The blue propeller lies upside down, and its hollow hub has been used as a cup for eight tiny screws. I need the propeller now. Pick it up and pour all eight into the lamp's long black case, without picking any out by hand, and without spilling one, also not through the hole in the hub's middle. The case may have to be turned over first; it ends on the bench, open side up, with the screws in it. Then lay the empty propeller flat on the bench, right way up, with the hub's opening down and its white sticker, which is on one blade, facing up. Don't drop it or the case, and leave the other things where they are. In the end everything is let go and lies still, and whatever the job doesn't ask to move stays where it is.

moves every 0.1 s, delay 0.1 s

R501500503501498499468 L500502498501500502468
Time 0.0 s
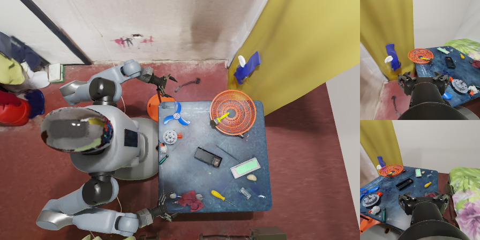C579 R495802191578560521527498404103e346754191 L492803355579557477473498404104e349769339

R502499505501496498468 L500504496501500504468
R505499510503493495476 L502508490502500508476e501492531
R507499515504490493493e506498486 L503511487503500511492e497454586
R509500518506488492500e510501482 L500515480504502515500
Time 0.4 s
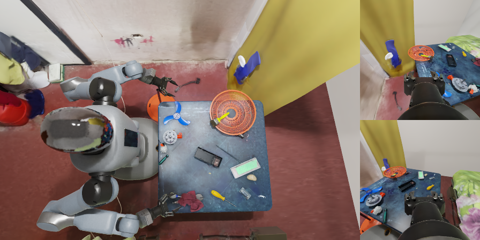C579 R497801195579554529535498406072e347754189 L493805354575563480475498403072e351764350

R509500520506486491500 L495523477506502520500e555402649
R510500520506485490500 L495526475506502523500e592415631
R510500520506485490500 L495528473507502524500e615436604
R511500519507485490500 L495527475508502524500e628450576
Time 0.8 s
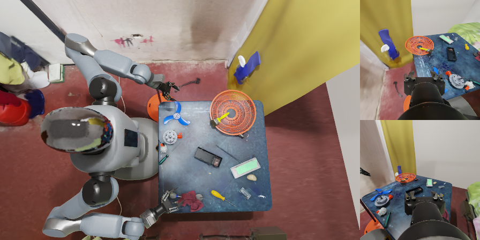C579 R500799205578539549554499416072e353757181 L494812347559579483476497403071e370735394

R511500520507485490500 L497523478508502523500e652427552
R511500520506485490500 L501521484508502521500e680385516
R511500520506485490500 L502522484508501521500e667399480
R512500520506485490500 L503522492510500520500e634432458
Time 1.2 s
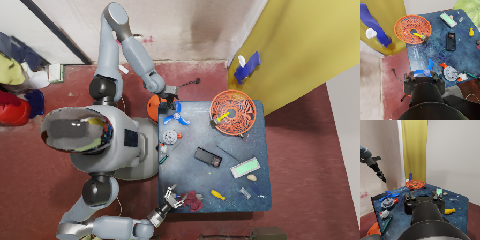C579 R504797214569522569571497430072e364764175 L492821336531594487475495403071e424708411

R512500520506485490500 L508520487508501518500e600468453
R512499520506485490500 L505520484506500518500
R512499519506486490500 L507518484506500517500
R508501510504492494500 L507511491504500509500
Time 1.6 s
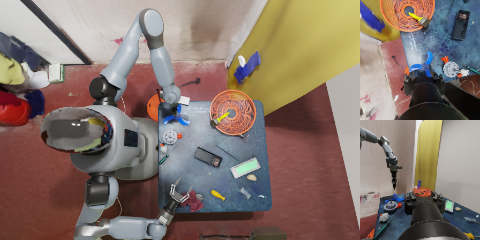C579 R508796224553506584584490447072e379773170 L491829330503600498476499403071e465692394

R507501509503493495500 L508509494502500506500
R506499513504490494500 L501509493502500508500
R508499513504491494500 L505508492502500507500
R506501506502495497500e519498489 L504504496501500504500
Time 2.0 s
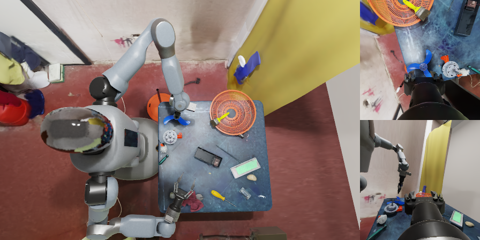C579 R510795229542497591590485458072e391778170 L492833327491600502476500403071e477693384

R504501505502496497500e516495488 L504503498501500502500e509497489
R503501506501495497500 L501502497501500502500e509496488
R504501507502495497500 L502502498
R504500505502496497500 L502502499500500502500
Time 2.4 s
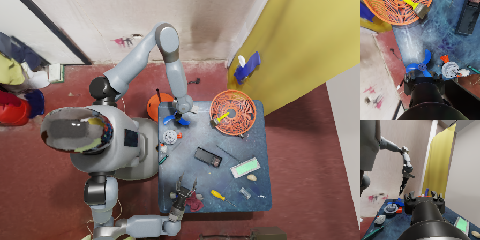C579 R512795232535492593592481464072e398778167 L493834325487599503476500403071e481692379

R503500505502497498500e513498494 L500502499
R503500505502497498500e513496492
R502501504501496498500 Le504497494
R502501503501497498500 Le504496494
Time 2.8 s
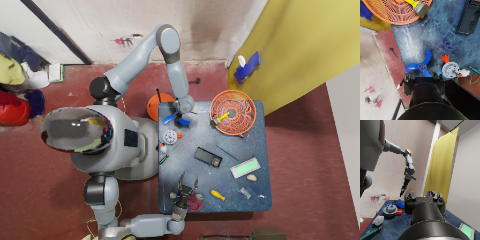C579 R513794234530489595593479468072e404779166 L493834325485599503476499403071e482693378

R502500501
Re501498497
Re500497496
hold
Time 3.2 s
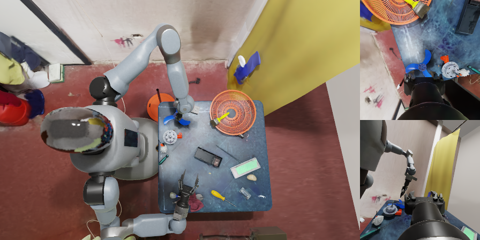C579 R513794235528487595593478470072e406779166 L493834325485599503475500403071e483692377

hold
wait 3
L500506499501500501500
L499512499
L497523499
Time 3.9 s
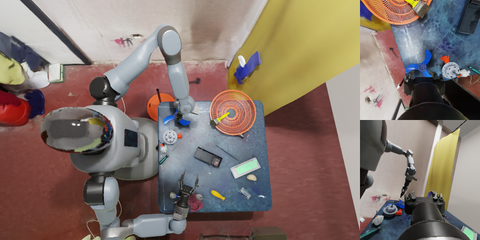C579 R513794235528487595593478470072e406779165 L493836325485599504476500403071e484693376

L496527498499499501500
L495524499
L498519500
L498516500
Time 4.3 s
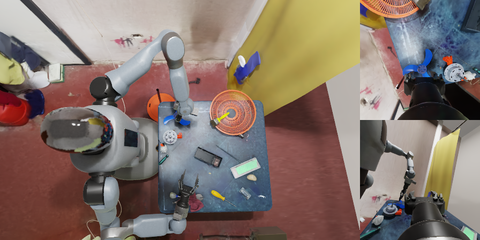C579 R513794235528487595593478470072e406778165 L492845324484599503477499403071e487699374

L498514500
L498511500
L498509500
L498507500
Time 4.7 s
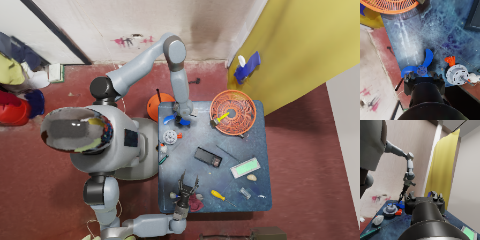C579 R513794235528487595593478470072e406778165 L492850324484599503477499403071e488703373

L499505500
L499505500
L499506501
L498506501
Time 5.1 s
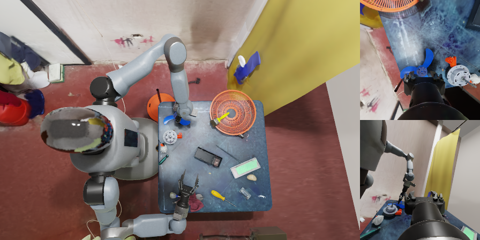C579 R513794235528487595593478470072e406778165 L492852324484599503477499403071e488704373

L498506501
L498504500
L499502500
L499500500500500500460
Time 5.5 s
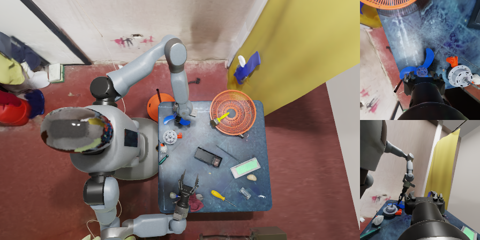C579 R513794235528487595593478470072e406778165 L491853324484599503477499403071e489706372

L499500500500500501460
L499500500500500501460
L499501500500501500460
L499501500500500500460
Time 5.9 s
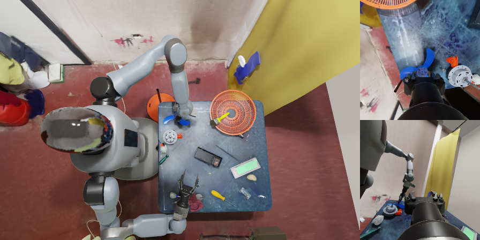C579 R513794235528487595593478470072e406778165 L491853325484599503477499403051e489705372

L499501500500500500460
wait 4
R500501501 L499495500
L499489500
R501501503 L500477500
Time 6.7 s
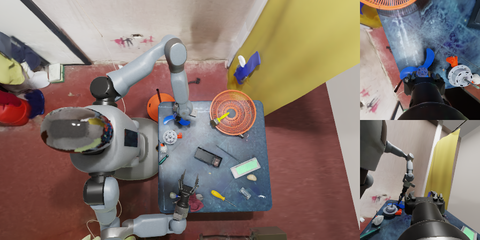C579 R513794235528487595593478470072e406778165 L491852325484599503477499403051e488704373

R502501504 L500469499
R502501505e502497496 L503465496498503498490
R502501505e502496495 L506464493496505497490
R500501503 L503476494497503498490
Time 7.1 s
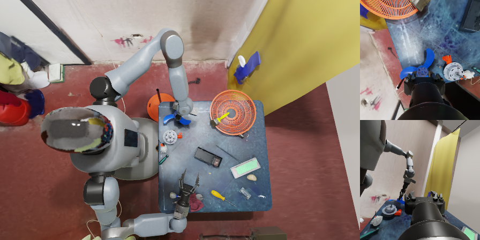C579 R514795236528487595593478470072e407778165 L492841324485599502475498403051e485697376

R501501504 L509481489495505496490
R501502505 L513479484492509494490
R502502508 L520476478489512492490
R503502510 L520478477489513491490
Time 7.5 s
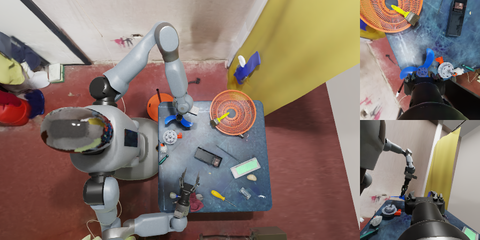C579 R515795237528488595593478470072e408778164 L497832319492600494464492407051e480691380

R505502512 L520479477489513492490e492483502
R505503514 L520479476488513494490e495480496
R503502510 L515487488494508496490
R504503510 L515488489494508496490
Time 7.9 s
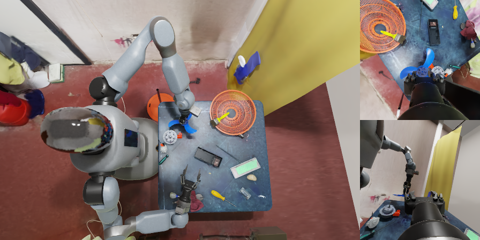C579 R516796242528488595593478470072e410780166 L505824309500598479447482417051e476686382

R506503514 L518484482490512496490
R504502512 L516486488492507497490e501484491
R504502512 L518486488492507497490e503482487
R506504515 L520483483490512496490
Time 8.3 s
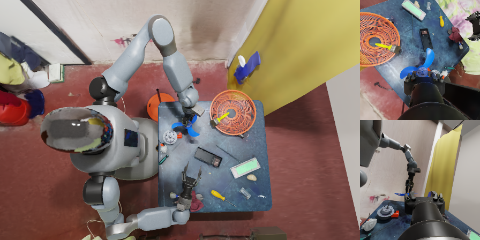C579 R518797246528488595593478470072e411782169 L510819303501594467436475427051e476683382

R504502512 L517489490493507497490
R504503511 L517488489492506497490
R507504515 L518484482488511497490e505497492
R508504520 L525480479486512497490e509498489
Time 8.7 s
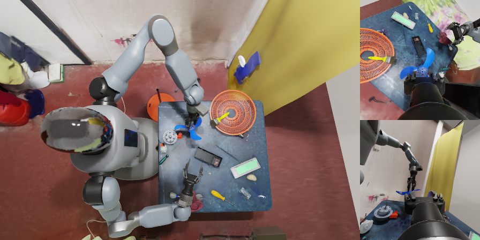C579 R521799251528488595593477470072e413784171 L516814296498589454425468441051e476682380

R508504519 L525482483487512498490
R505503511 L518490491492506499490
R504503511 L516491491493505499490
R505504512e502508512 L513488487491508499490
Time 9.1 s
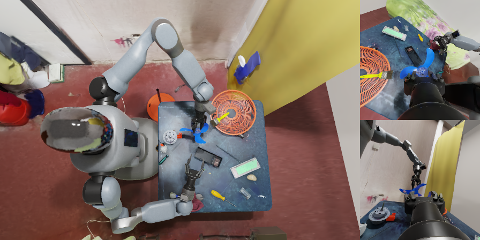C579 R523800257528488595593478470072e416786175 L523808290492580441418461458051e479684377

R504502514e502508514 L516489488492507499490
R503501507 L512494494496504500490
R503501504 L510494494496503500490
R503501505 L509493493495504499490
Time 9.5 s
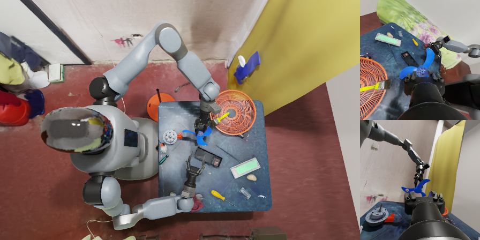C579 R524801261528488595593478470072e417788178 L527804285487574434415458470051e482687375

R503501506 L508494494495504499490
R502501506 L507495495496503500490
R502501505 L506496496497502500490
R501501504 L505497497
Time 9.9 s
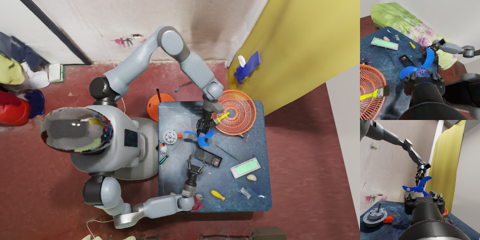C579 R526801262528487595593478470072e418789179 L529802283483570430413456477051e484689374

R501501504 L505497497498501500490
R501502505e499504508 L504496496498502500490
R501501505e499505509 L505496496498502500490
R502500503 L504497496
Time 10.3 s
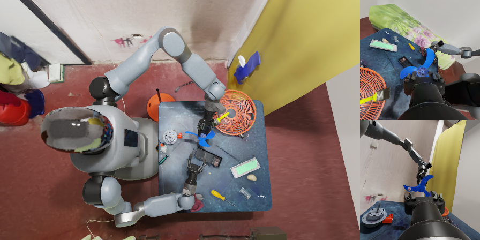C579 R526802264528488595593478470072e418790181 L530801282482568429413455480051e485690373

L503499498
hold
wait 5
R501499505
R503499511
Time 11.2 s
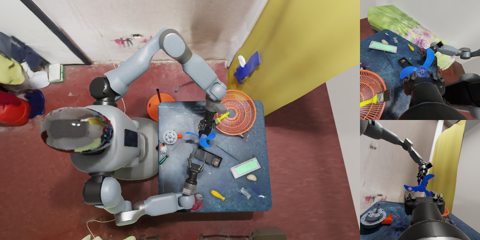C579 R526802265528488595593478470072e419791182 L531800281481567428412455481051e486691372

R505497521
R505496526501501500500
R504496522
R503497517
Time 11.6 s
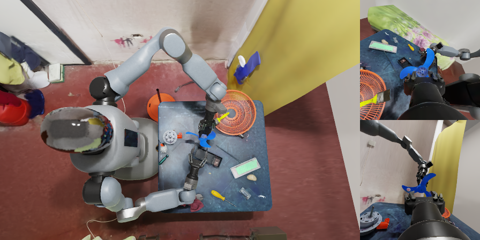C579 R529802272529487595592478469072e420792186 L531800281481567428413455481051e486691372

R504497514e503506514
R503497513e502506514
R502497510
R502498507
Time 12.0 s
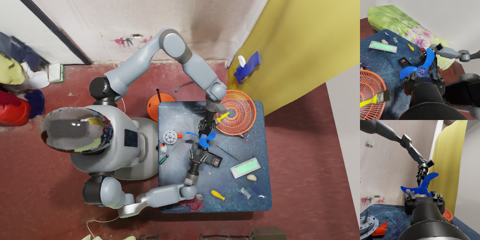C579 R530801277529487595593478469072e421794191 L531800281481567428413455481051e486691372

R502498507
R501498508
R501498508
R501498507
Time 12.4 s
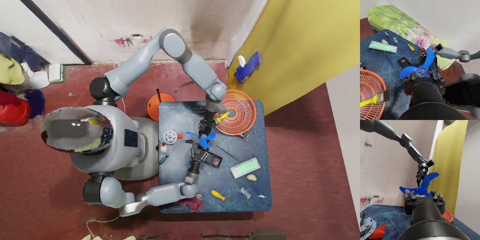C579 R531801280529487595592478469072e422795192 L531800281481567428413455481051e486691372

R501498505
R500498503
R499499502
R499499502500500499460
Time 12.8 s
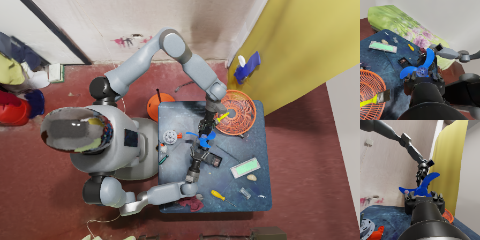C579 R532800281529487595592478469072e422795193 L531800281481567428413455481051e486691372

R499500502500500499460
R499499502500500500460
R500499501501500500460
R500499500501500500460
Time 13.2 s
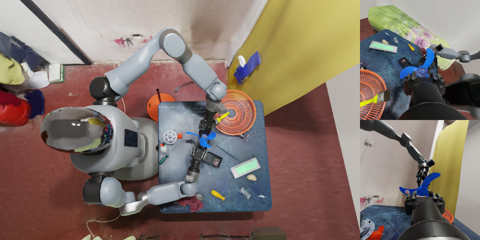C579 R531800281529487595592478469050e422795193 L531800281482567428413456481051e486691372

R500499500500500500460
hold
hold
hold
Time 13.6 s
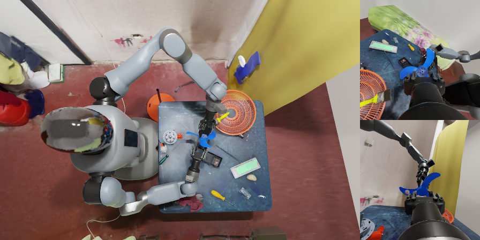C579 R531800281529487595592478469050e422795193 L531800281482567428413455481051e486691372

hold
L499500500499501500529
L499500500499501500529
L500501500500500500525
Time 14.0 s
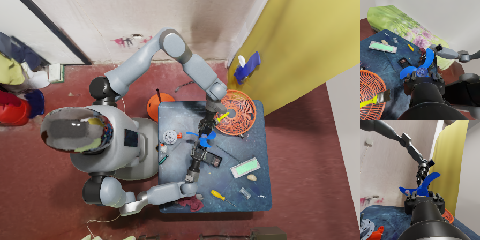C579 R531800281529487595592478469050e422795193 L531800281481567428413455482062e486691372

L502501501501500499509
hold
hold
hold
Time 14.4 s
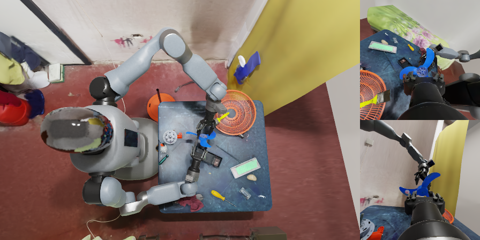C579 R531800281529487595592478469050e422795193 L531800281481567428412456482079e486691372

hold
L501495505
L502491510
R500501499 L504485521
R501501498500500499490 L504482529
R501501497 L505486523
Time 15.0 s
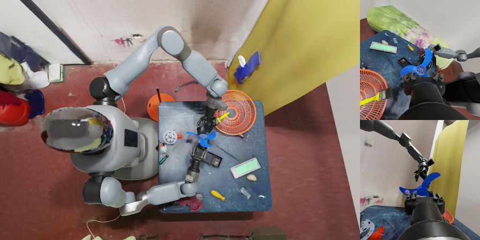C579 R531800281529487595592478469050e422795192 L531796286480567428412455483079e483689375

R502502492498499499490 L502490523
R503503487496498497490 L498490530
R506503484495498496490 L499488536
R508504479494498496490 L498491536e482501520
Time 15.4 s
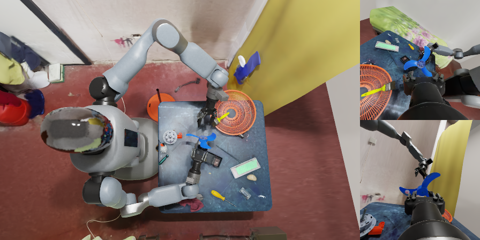C579 R532801278527489596592474471050e424794190 L531791297480567428412455482079e478686380

R508505475493498495490 L495494536e481504521
R509505472493498495490 L494495536
R506504481495498497490 L497496523
R508504477494498495490 L497498523
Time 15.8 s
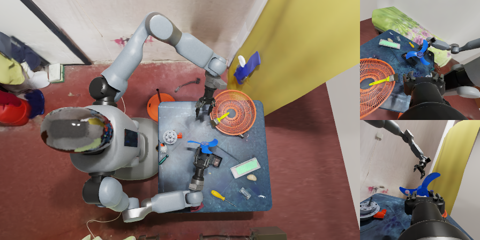C579 R534803270523496597591466477050e429791185 L529788311481567428412456482079e471686387

R508506473492497494490 L495498525
R511506469492497494490 L496498528
R507503482495498496490 L498499516
R506503485496499498490e509490486 L500499510
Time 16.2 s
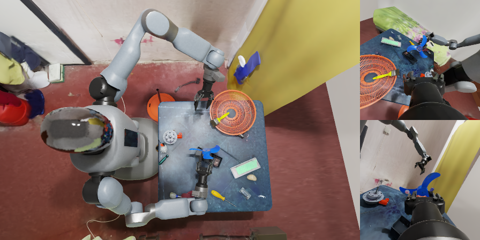C579 R536804260518504598589457485050e434787180 L527787320481567428412456482079e468686390

R504504486496499497490e509488484 L499499508
R506504484496499497490 L499500508
R503503489497499498490 L499500507
R503503491497499498490 L499500506
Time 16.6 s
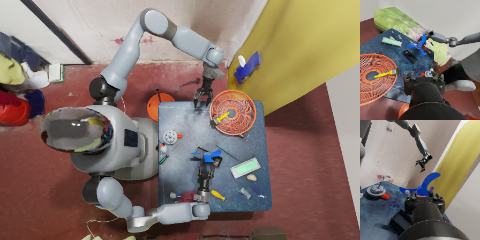C579 R538806255517509598588453489050e437784175 L526787323481567428412456482079e466686391

R502502492497499499490 L500500505
R502502493e505492490 L501500503
R502502494498499499490e505491489
R502503493
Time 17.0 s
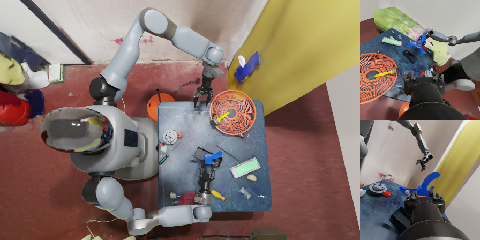C579 R539806252516511598587452491050e439782173 L527787324481567428412456482079e466686392

R502501494498499498490
R501503495
R501501497
hold
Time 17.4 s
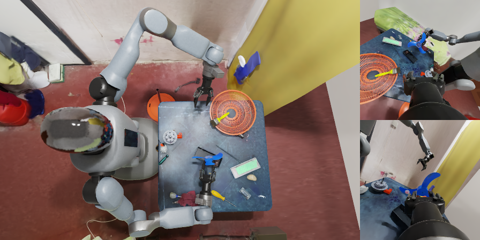C579 R539807250515513598586450493050e440780172 L527787324481567428412456482079e466686392

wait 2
R500505499498500500490
R500509500495500500490
R500516500491500499490
R500520500488500498490
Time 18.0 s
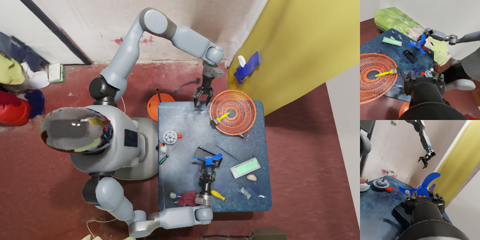C579 R539810250515518597586449496050e440780171 L527787324481567428412456482079e466686392

R500526501484500498490
R499529501482500498490
R498527502482499497490
R498525502481499497490
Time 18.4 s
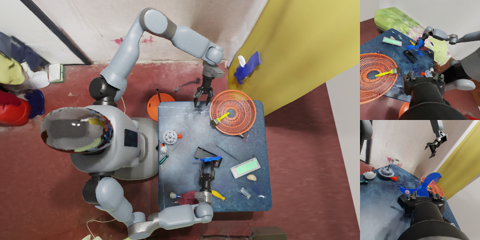C579 R540822250516540590585448508050e440779169 L527787324481567428412456482079e466686392

R499519503481500497490
R499514504481500497490
R499510504481499497490
R499506505482499496490
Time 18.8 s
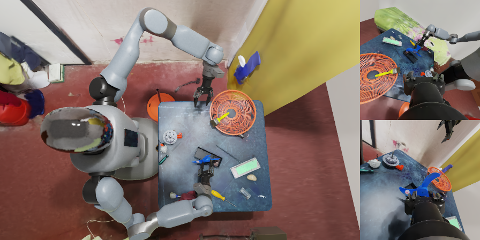C579 R539832249518564575584450523050e440778168 L527787324481567428412456482079e466686392

R499500505482499496490
R498497505481499497490
R500491506481498497490
R500489507482498497490
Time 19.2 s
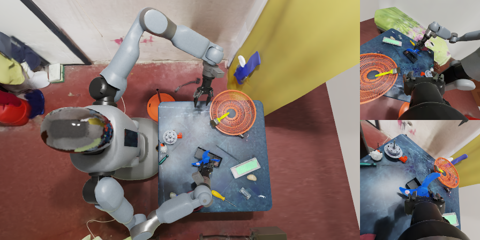C579 R539834249520582553582456537050e444776168 L527787324481567428412456482079e466686392

R500487508482499496490
R500486508481499496490e530485502
R499484509482499497490e536481503
R501484505481499497490
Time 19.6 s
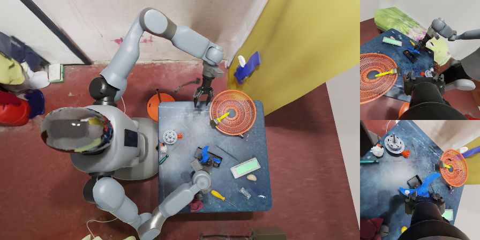C579 R539830250523593529580465548050e454772170 L527787324481567428412456482079e466686392

R500486509482497496490
R498488514484494496490e535481512
R496493517488491496490e531478507
R496496518490488495490
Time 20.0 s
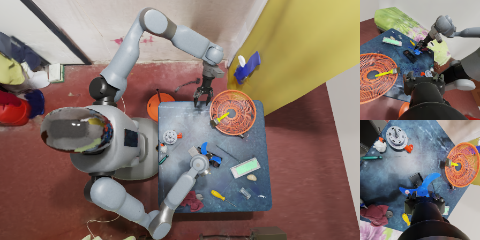C579 R538826253526596507576475560050e467766174 L527787324481567428412456482079e466686392

R492501525492485495490
R490503530494482495490e518486508
R490503530495481495490e519482505
R492502527495481495490
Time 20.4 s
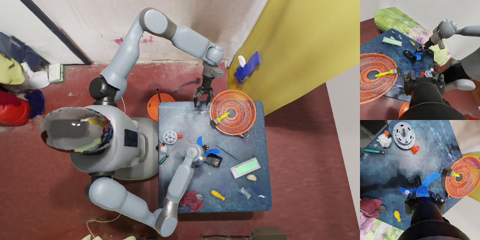C579 R535827263532595503560478577050e475761178 L527787324481567428412456482079e466686392

R491503530496481495490
R490503531496481495490e517487512
R490503530495481495490e519483513
R492502529495481494490
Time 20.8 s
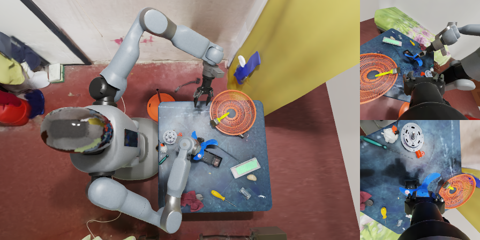C579 R532829274537593505535480591050e481757182 L527787324481567428412456482079e466686392

R491504530495481495490
R489504529495481496490
R491504530496481495490e517486518
R492504529495481495490e518483518
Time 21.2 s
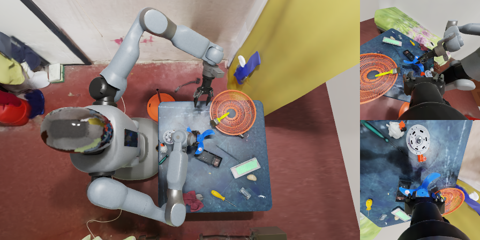C579 R528831285542590510508486599050e486754188 L527787324481567428412456482079e466686392

R492503527494481495490
R492504529495481495490
R492508527496483495490
R492510525496484495490
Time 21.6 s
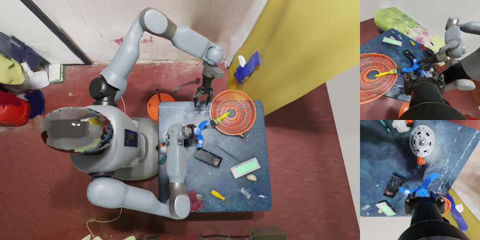C579 R524833296545588515480494598050e491750196 L527787324481567428412456482079e466686392

R493521519497487497490e505500517
R496527514498491498490e501505514
R500521505498496498490
R498518503
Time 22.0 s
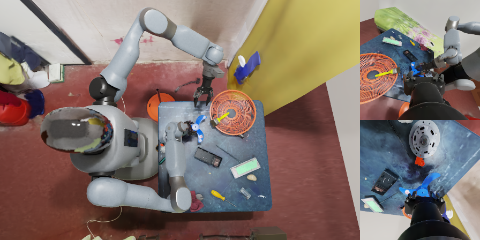C579 R522840303546587519465499594050e493751202 L527787324481567428412456482079e466686392

R499518503
R499518502
R499514502500499500490
R499511502
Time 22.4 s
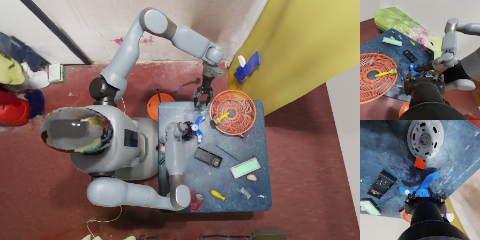C579 R522847303546587519464499593050e491754203 L527787324481567428412456482079e466686392

R499508502e494511500
R499506502e493512500
R499506502
R501506500
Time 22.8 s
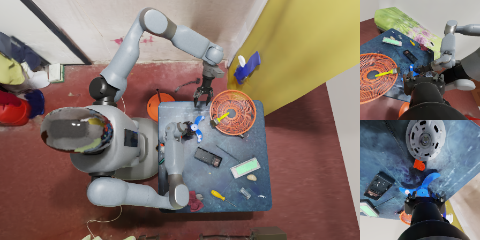C579 R521850304546587519463499593050e490757203 L527787324481567428412456482079e466686392

R501506501
R500506501
R499504502
R499502502e495507500
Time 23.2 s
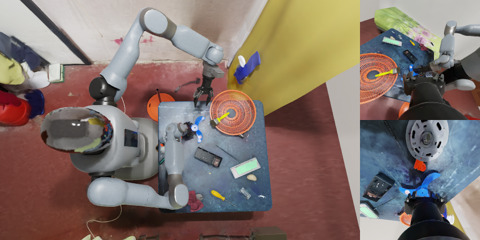C579 R522853303546587519463499593050e489758204 L527787324481567428412456482079e466686392

R499500503e496507500
hold
hold
hold
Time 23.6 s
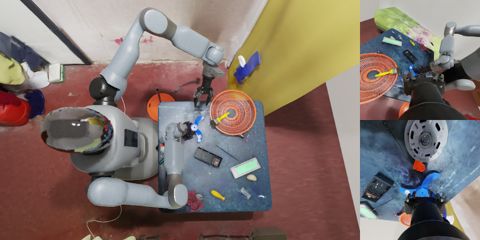C579 R522853304546587519463499593050e488759204 L527787324481567428412456482079e466686392

hold
R501502500
R500505500
R499505500
R499505501
R499506501
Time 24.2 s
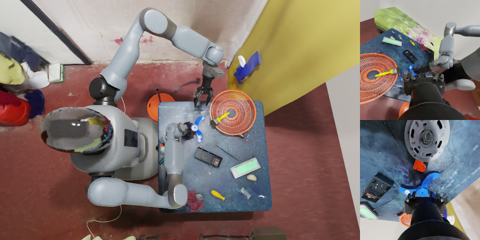C579 R522854303546587519463499593050e488760204 L527787324481567428412456482079e466686392

R498505501e495508500
R498505502e494509500
R498506501
R500505500
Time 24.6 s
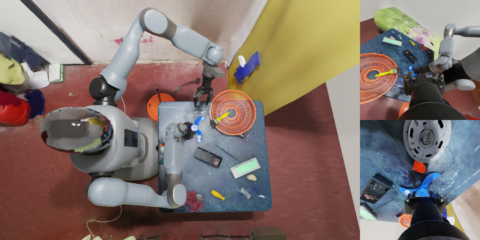C579 R522856304546587519463499593050e486762204 L527787324481567428412456482079e466686392

R499505501
R499506501
R500500500
R500500500
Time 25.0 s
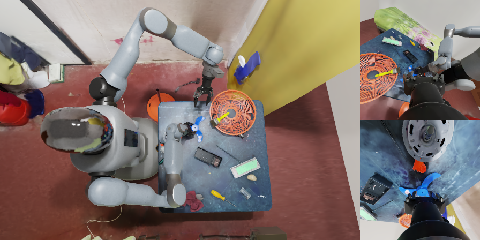C579 R523857304546586519463499593050e486763204 L527787324481567428412456482079e466686392

hold
hold
hold
R500501500500500500524
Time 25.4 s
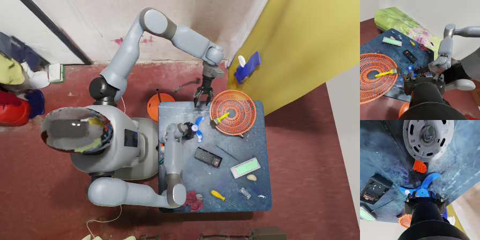C579 R523857304546587519463499593050e486762204 L527787324481567428412456482079e466686392

R499501500500500500524
R499500501500500500521
R499500501500500500507
hold
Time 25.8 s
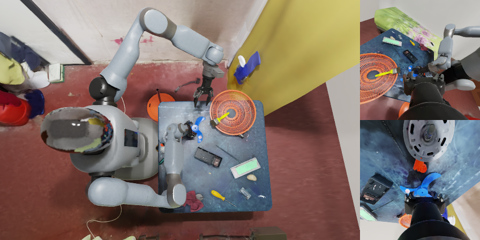C579 R523857304546587519463499593072e486762204 L527787324481567428412456482079e466686392

hold
hold
R497495499
R494489498
R489478496
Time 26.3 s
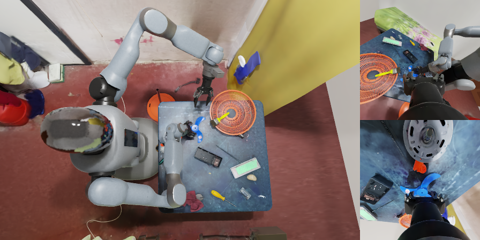C579 R522856303546587519463500593073e486762203 L527787324481567428412456482079e466686392

R486469494
R484464496
R483464496e499496486
R488472497e499497489
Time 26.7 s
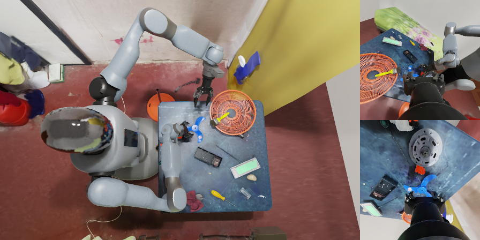C579 R516845301546587518464500593073e487760199 L527787324481567428412456482079e466686392

R490482498
R496491499
R501495500
R502498499
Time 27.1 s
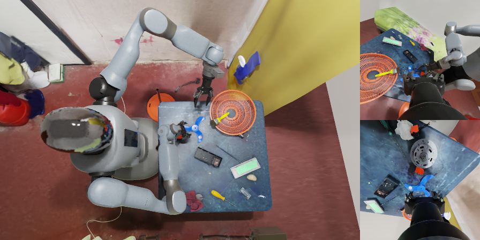C579 R512839300546587519463499593073e486759197 L527787324481567428412456482079e466686392

R502498499
hold
hold
hold
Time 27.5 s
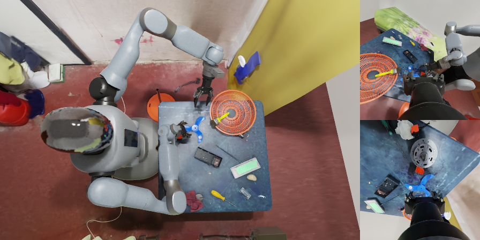C579 R513839300546587519463499593073e486759197 L527787324481567428412456482079e466686392

hold
hold
hold
hold
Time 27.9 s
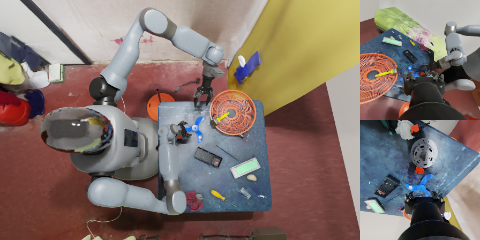C579 R513839300546587519463499593073e486759197 L527787324481567428412456482079e466686392

hold
hold
hold
hold
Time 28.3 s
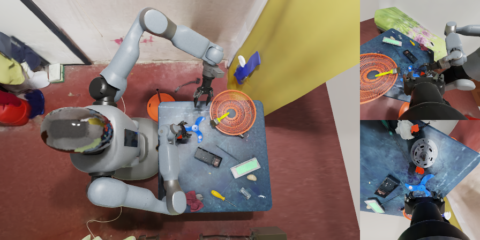C579 R513839300546587519463499593073e486759197 L527787324481567428412456482079e466686392

hold
hold
hold
hold
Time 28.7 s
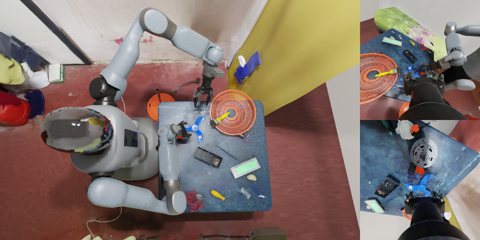C579 R513839300546587519463499593073e486759197 L527787324481567428412456482079e466686392

done
